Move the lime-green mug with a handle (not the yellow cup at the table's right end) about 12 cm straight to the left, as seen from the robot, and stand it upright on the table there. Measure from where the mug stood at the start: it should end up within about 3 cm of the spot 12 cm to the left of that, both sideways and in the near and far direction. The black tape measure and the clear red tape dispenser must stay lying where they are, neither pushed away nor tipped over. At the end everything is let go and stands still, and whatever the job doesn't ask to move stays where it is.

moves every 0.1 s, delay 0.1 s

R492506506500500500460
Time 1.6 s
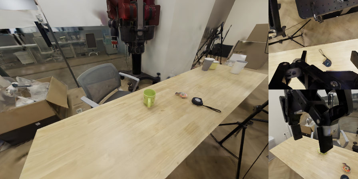C535 R623490304525597495407522470085e626395193

R485512513500499501460
R475519520500498501461
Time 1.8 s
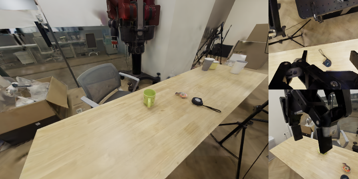C535 R622490305524597495407522469077e626395193

R468524526500498502471
R466524527500499502480
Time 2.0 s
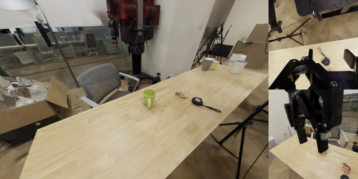C535 R619493307524597496408521468057e625394196

R465524529500499502490
R465524531500499503500
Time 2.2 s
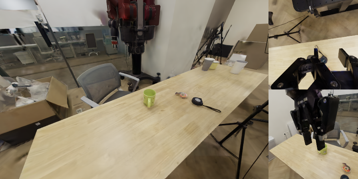C535 R615497310523597496408521466043e624392202

R464524532499499503500
R474517524
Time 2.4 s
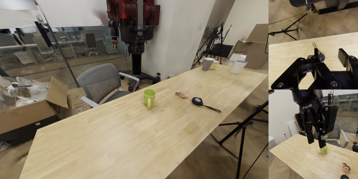C535 R610501314522597497408520465042e622392207

R473518524499499502500
R471519526500499503500
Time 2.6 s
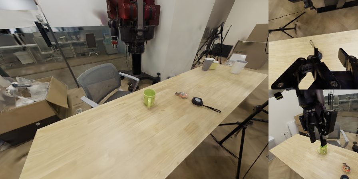C535 R606504317521598496409518464042e620391213

R466522529501498504500
R474517522500499503500
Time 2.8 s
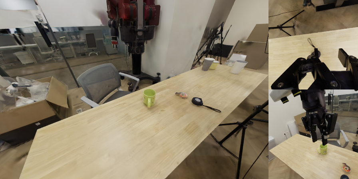C535 R602506320520598497409517462042e619391217

R473519523500499503500
R471520525500498503500
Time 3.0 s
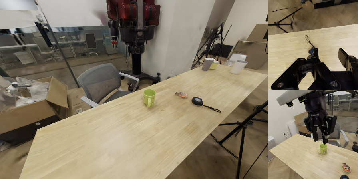C535 R598510323519598497409516461042e617391222

R466523528500497504500
R473518522500498503500
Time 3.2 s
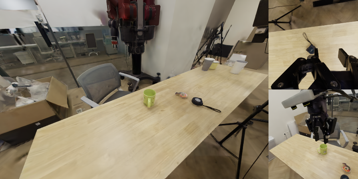C535 R595512326518598498409515460042e615392226

R473520523500497503500
R471521526500497504500
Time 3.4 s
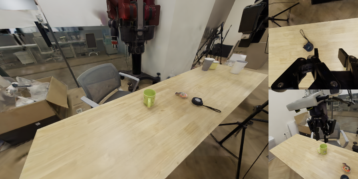C535 R591515329517599498410514459042e613392231

R467524529500496504500
R474518523499496503500
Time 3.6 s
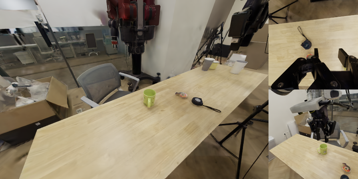C535 R587518332515599499410513458042e611393235

R473520523499496504500
R472522525499496504500
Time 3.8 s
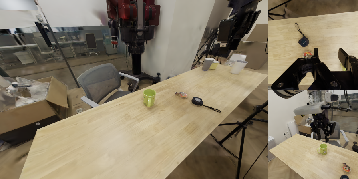C535 R583522335514599498411512457042e609395239

R468524528500495505500
R475519523500496504500
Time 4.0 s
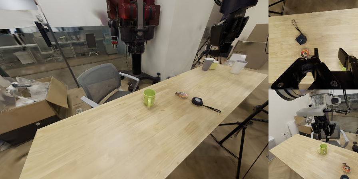C535 R580524338513599499411511456042e607396243

R473521524500495504500
R471523525500495504500
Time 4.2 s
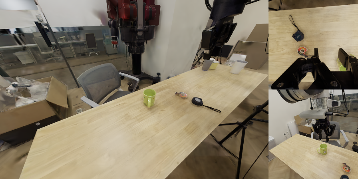C535 R576528341511599499412509454042e604398247

R467525528500495504500
R474520522500496503500
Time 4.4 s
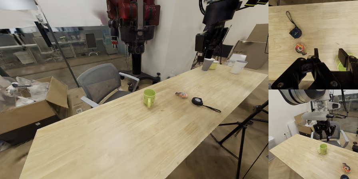C535 R572531344510600499412508453042e603400251

R473522523499496504500
R472524525500495504500
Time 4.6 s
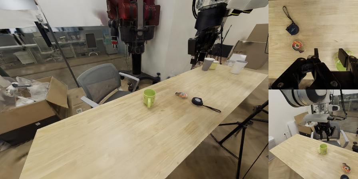C535 R568534346509600499413507451042e600403255

R468526529500495505500
R475520523500496504500
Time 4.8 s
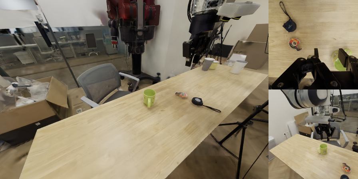C535 R565537349507600499414506450042e599406258

R474523524500496504500
R473524525500496504500
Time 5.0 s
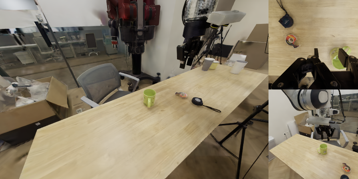C535 R561541352506600500415505448042e597409262

R469527528500496504500
R475522522500497503500
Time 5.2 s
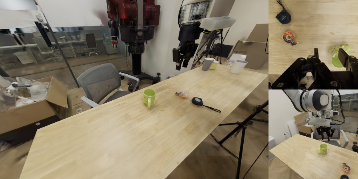C535 R558544355505600500415504447042e595412265

R474524523500497503500
R472526525500496503500
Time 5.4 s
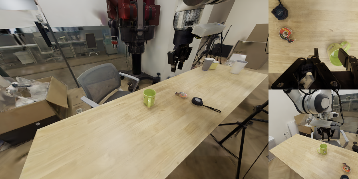C535 R554548358504600500416503446042e593415269

R469529528500496504500
R475523522500497503500
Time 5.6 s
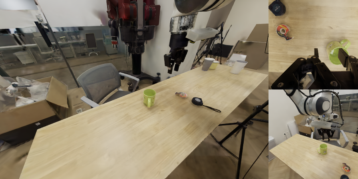C535 R551551360503600500416503445042e592419272

R475526523500497503500
R473528524500498503500
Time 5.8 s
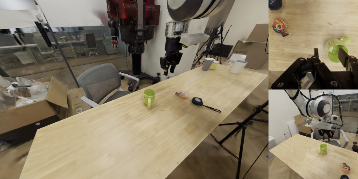C535 R548555363502600500417502444042e590423275

R470532526500498503500
R476525520
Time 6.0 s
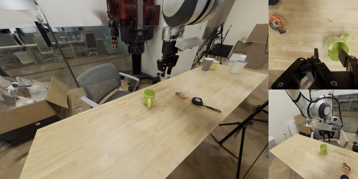C535 R544558366502600500417501444042e588427277

R478527519
R480526517
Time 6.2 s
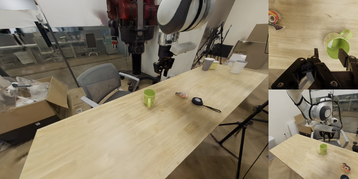C535 R541563368501600500418501443042e587432280

R481525517
R482523515
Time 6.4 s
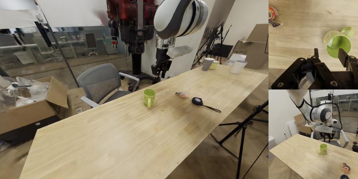C535 R539566370500600501418501443042e585436282

R485518512
R488515508
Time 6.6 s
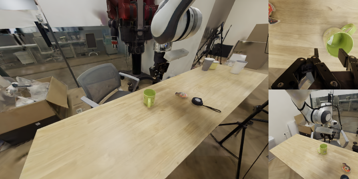C535 R537570372500600501418501443042e584440283

R491513505
R493511503
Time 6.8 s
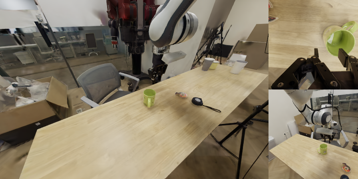C535 R535572374500600502418501442042e583443284

R494510502
R495509502
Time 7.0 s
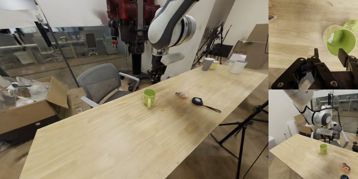C535 R535574374500600502418501442042e583445285

R495509501
R495508501
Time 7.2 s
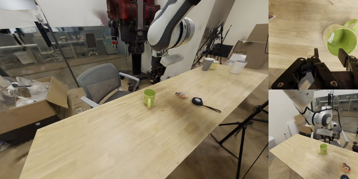C535 R534576375500600502418501442042e582447285

R496506500
R497503499
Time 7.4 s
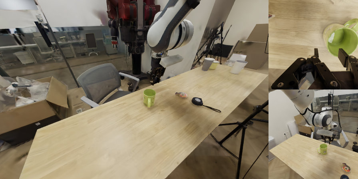C535 R534577375500600502418501442042e582448285

R497501498
R498499498
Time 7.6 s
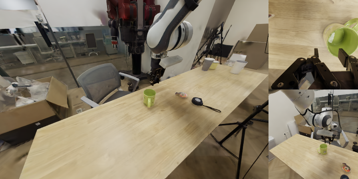C535 R534578375500600502418501442042e582449286

R498499498
R498499498
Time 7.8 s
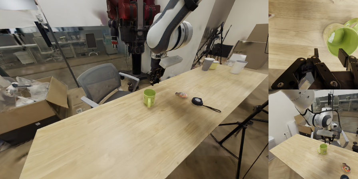C535 R534578375500600501418501442042e582449286

R498499498
R498500499
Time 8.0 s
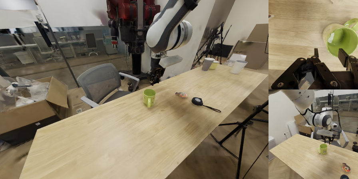C535 R533577375500600500418500443042e582449286

hold
hold
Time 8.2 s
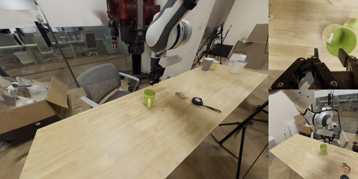C535 R533577375500600500418500443042e582449286

hold
hold
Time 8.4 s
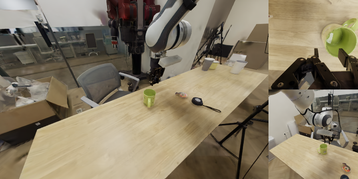C535 R533577375500600500418499443042e582450286

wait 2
R501508498
R502516496
R502527496
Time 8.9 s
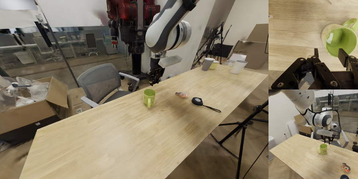C535 R533578374500600499418499443042e582450286

R501533497
R499532500
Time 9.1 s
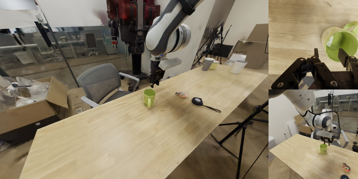C535 R534582373500600498418499443042e581452286

R498528504
R497523506503499501500
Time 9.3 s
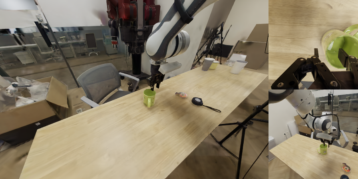C535 R534587372501600497418499443042e581455287

R497518507503499501500
R497514507503499501500
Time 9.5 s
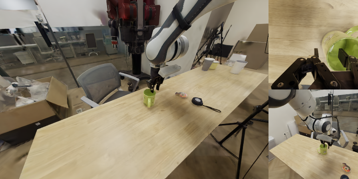C535 R534590371501600497418499443042e581457287

R497512507503499501500
R497511507503499501500
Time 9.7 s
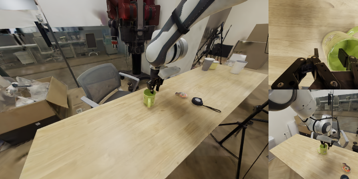C535 R534592372501600497418499443042e581459288

R497511506503499501500
R497511506503499501500
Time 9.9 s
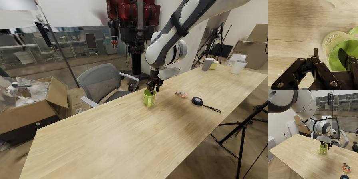C535 R534594372501600497418499443042e581461288

R497510506503499501500
R497507506503499501500
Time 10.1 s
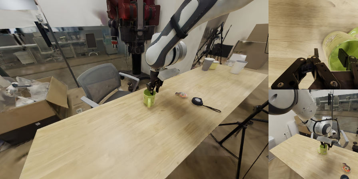C535 R534595372501600497418499443042e580462288

R498504506503499501500
R498502505503499501500
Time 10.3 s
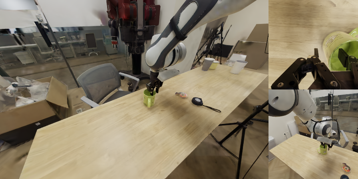C535 R534596372501600497418499443042e580463288

R498501505503499501500
R499501503
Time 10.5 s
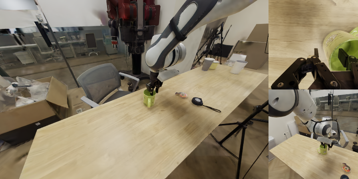C535 R534596373500600498418499443042e580463288

R500501502
hold
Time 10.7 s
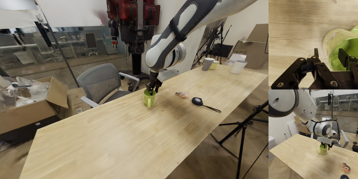C535 R533596373500600499418499443042e580463288

hold
hold
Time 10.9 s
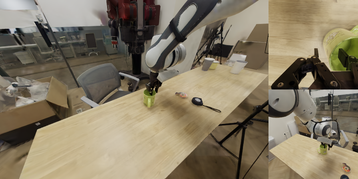C535 R533596373499600499418499443042e580464288

hold
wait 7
R500500498500500499460
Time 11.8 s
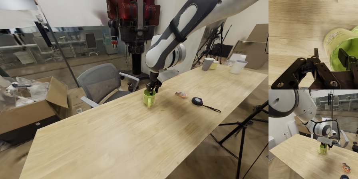C535 R533596374500600499418499442042e580464288

R500500498500500500460
R500500499500501500461
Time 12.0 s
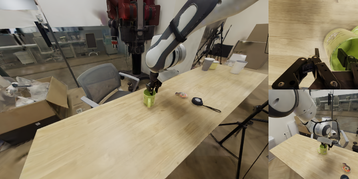C535 R533596373500600500419500442035e580464288

R500499499500501500471
R501499500500501500481
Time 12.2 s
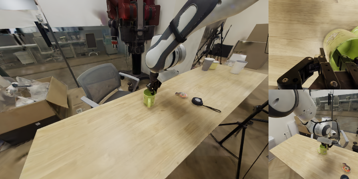C535 R533597373500600499419500442015e580464288

R500499500500501500490
R501499499500501500494
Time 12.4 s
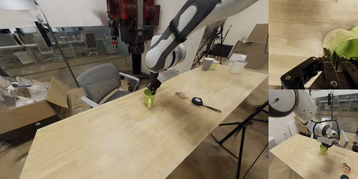C535 R533596373500600500419500442006e580463288

R501499499500501500494
R501499499500501500494
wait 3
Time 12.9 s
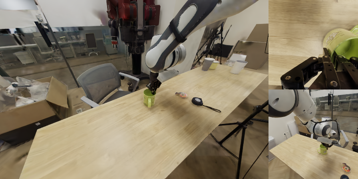C535 R533596373500600500418500442006e580463288

hold
R501492499
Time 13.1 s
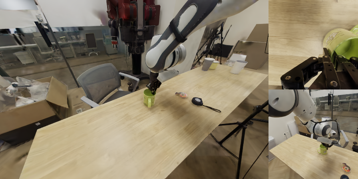C535 R533596373500600500418500442006e580463288

R500484499
R497475497
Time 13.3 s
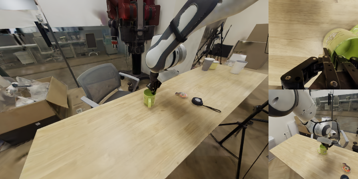C535 R534596373500600500418500443006e580463288

R492465496
R491468497
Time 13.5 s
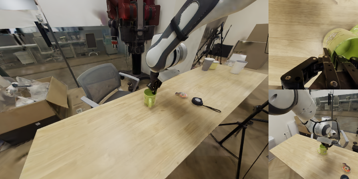C535 R534595373500600500418500443006e580461288

R492475497
R495484497
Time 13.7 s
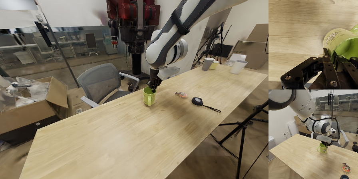C535 R533591373500600501418500443006e580458287

R497490497
R498493499
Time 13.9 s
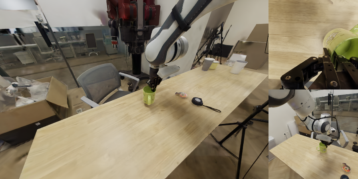C535 R532589372500600501418500443006e580456287

R498493500
R497494500
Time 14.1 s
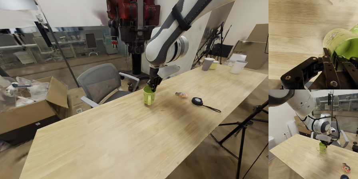C535 R532589372500600500418500443006e580456287

R498495499
R498497499
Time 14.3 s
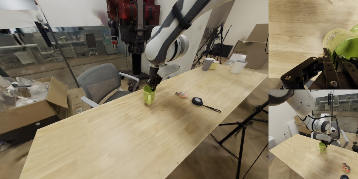C535 R532588372500600501418500443006e580456287

hold
hold
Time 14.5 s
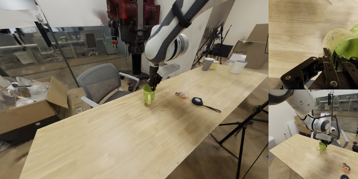C535 R532587372500600500418500443006e580455286

hold
hold
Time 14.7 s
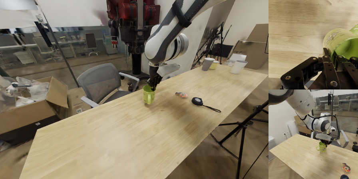C535 R532587372500600500418500443006e580455286

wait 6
R492500496
R484498491
R473496483
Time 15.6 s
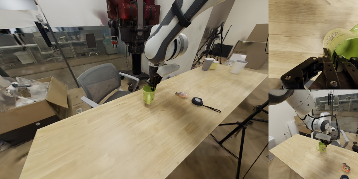C535 R531587371500600500418499443006e580455286

R466495477
R461496473
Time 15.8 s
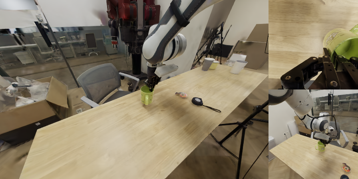C535 R527587369499600499418498443006e579455286

R460497471
R470497477
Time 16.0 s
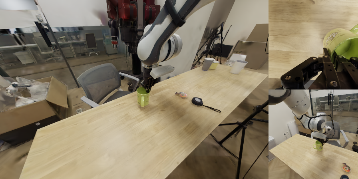C535 R520587365499600499418498443006e576455284

R477503480
R484507485
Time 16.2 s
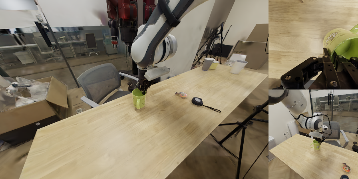C535 R514587361499600499418498443006e573455282

R488511488
R492511492
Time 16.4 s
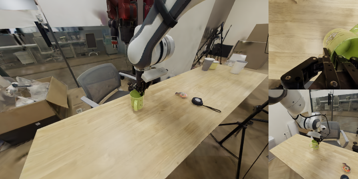C535 R511587358499600499418498443006e572455281

R495514496
R497516499
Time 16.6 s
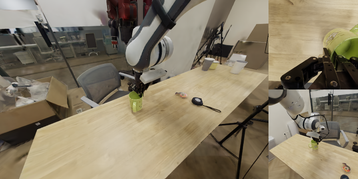C535 R510588357499600498418498443006e571455281

R497517501
R496517503
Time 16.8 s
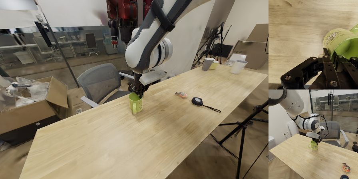C535 R510590355500600498418498443006e570456281

R495516505
R494515507503499500494
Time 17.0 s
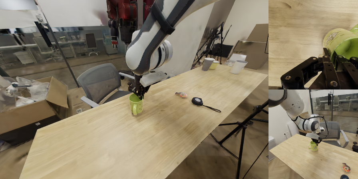C535 R510591355500600497418498443006e570457281

R494515508503499500494
R494515508503500500494
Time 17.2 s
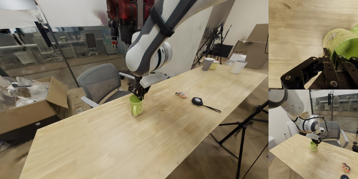C535 R510593354501600497418499443006e570458281

R494512508503500501494
R494510508503500501494
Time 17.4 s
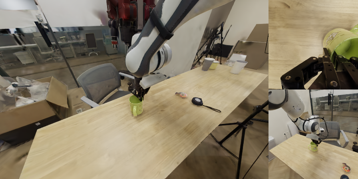C535 R510594354501600497418499443006e570459281

R494507508503499501494
R494506508503499501494
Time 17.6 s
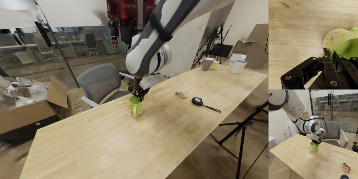C535 R510595354501600497418499443006e570460281

R495506507503499501494
R495506507503499500494
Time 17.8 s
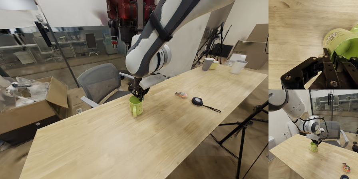C535 R510595355500600497418499443006e570460281

R496506506503499500494
R497505505
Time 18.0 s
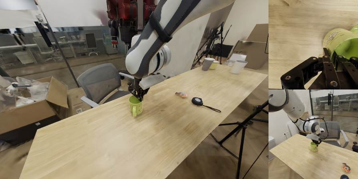C535 R509595355500600498418499443006e570461281

R499503504
R501501503
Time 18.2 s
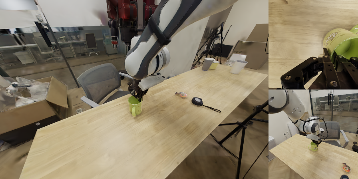C535 R508596356500600499418499442006e569462281

R502499502
R502499501
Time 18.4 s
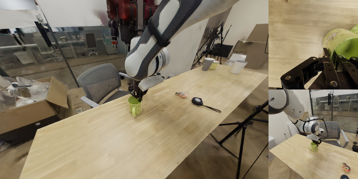C535 R508596356500600499419500442006e569462281

hold
hold
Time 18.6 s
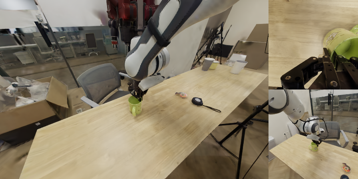C535 R509596357500600500419500442006e569462281

hold
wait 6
R500499499500500500537
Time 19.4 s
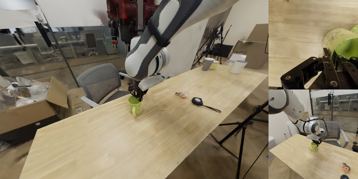C535 R509596357500600500418500442006e569462281

R500499499500500500537
R500499499500500500534
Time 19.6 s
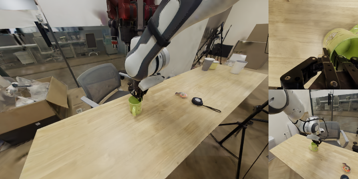C535 R509596357500600500418500442013e569462281

R501500498500500500525
R501500498500500500516
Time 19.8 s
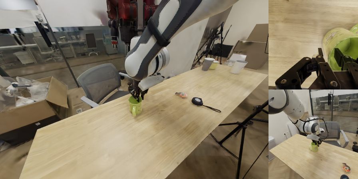C535 R508596357500600500418500442031e569462281

R501500498500500500507
R502500498
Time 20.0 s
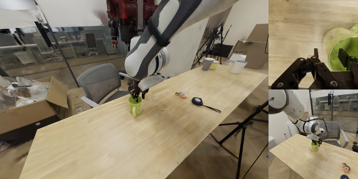C535 R508596357500600500418500442043e569462281

R502500498
R502500498
R502500498
R502500498
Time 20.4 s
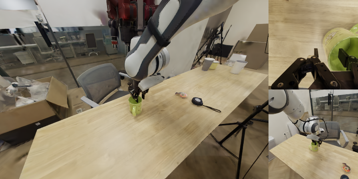C535 R508596357500600500418500442043e569462281

hold
hold
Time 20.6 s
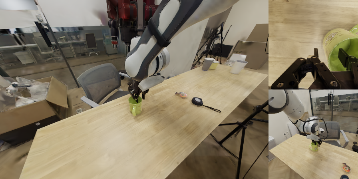C535 R509596356500600500418500442043e569462281

R500490500
R500481501
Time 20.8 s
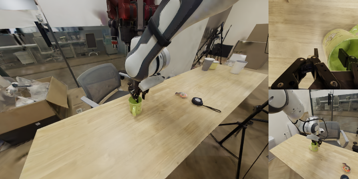C535 R509596356500600500418500442043e569462281

R500465501
R501453499
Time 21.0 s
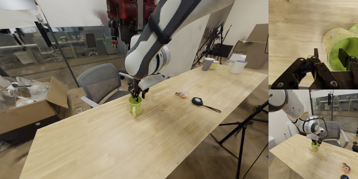C535 R508594357500600501418500442043e569460281

R503446497
R504443495
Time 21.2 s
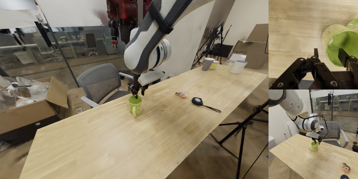C535 R507587358499600502418500442043e569455280

R506460492497500498500
R506477492497500498500
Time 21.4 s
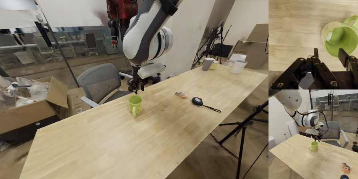C535 R507579359499600503418500442043e570449279

R505493492497500499500
R504502493497500499500
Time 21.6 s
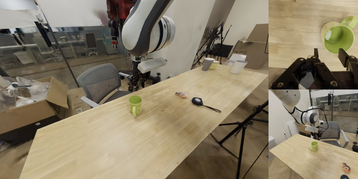C535 R508574358499600502418501442043e571446278

R503504495497500499500
R501503497
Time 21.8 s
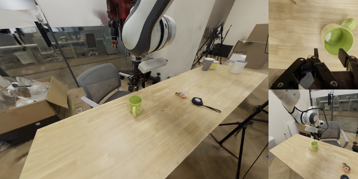C535 R509574357500600502418501442043e571445278

hold
hold
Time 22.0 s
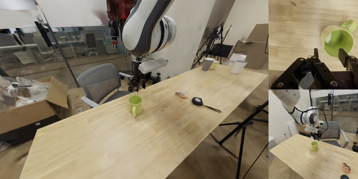C535 R509575356500600501418501442043e571445278

R498500501
R497499502
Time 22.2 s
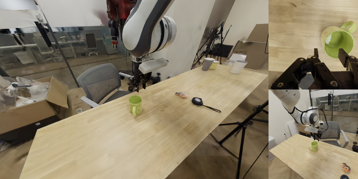C535 R509575356501600500418501442043e571445278

R497499503
R497500503
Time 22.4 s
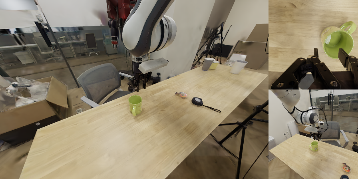C535 R509575356501600500418500442043e571445278

R498501502
R498502501
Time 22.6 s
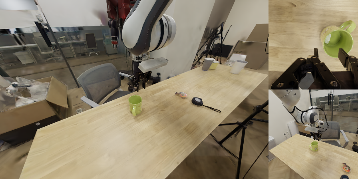C535 R509574356500600500418500443043e572445278

R499503501
R499503501
R499503501
R500502501
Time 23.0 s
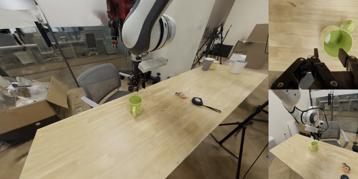C535 R509574356500600500418500443043e572445278

hold
hold
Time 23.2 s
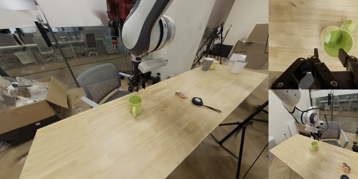C535 R509575356500600499418500443043e572446278

hold
hold
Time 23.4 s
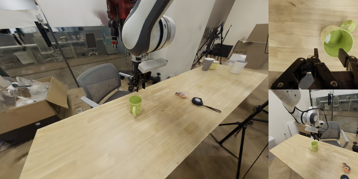C535 R509575356500600500418500443043e572446278

hold
hold
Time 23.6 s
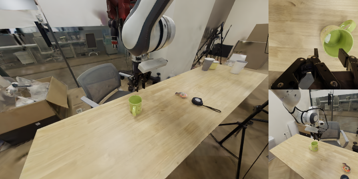C535 R509575356500600500418500443043e572446278

hold
hold
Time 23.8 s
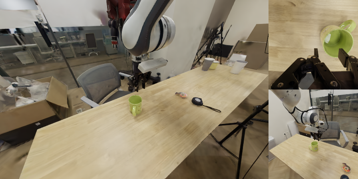C535 R509575356500600500418500443043e572446278

hold
hold
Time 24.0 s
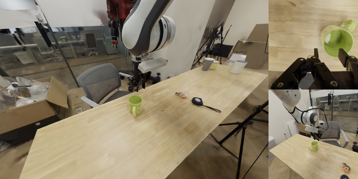C535 R509575356500600500418500442043e572446278

hold
hold
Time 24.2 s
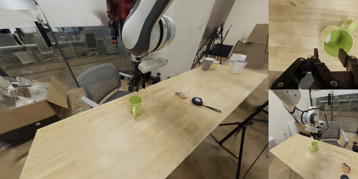C535 R509575357500600500418500442043e572446278

hold
hold
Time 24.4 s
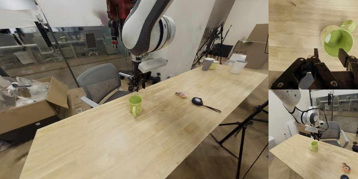C535 R509575357500600500418500442043e572446278

done
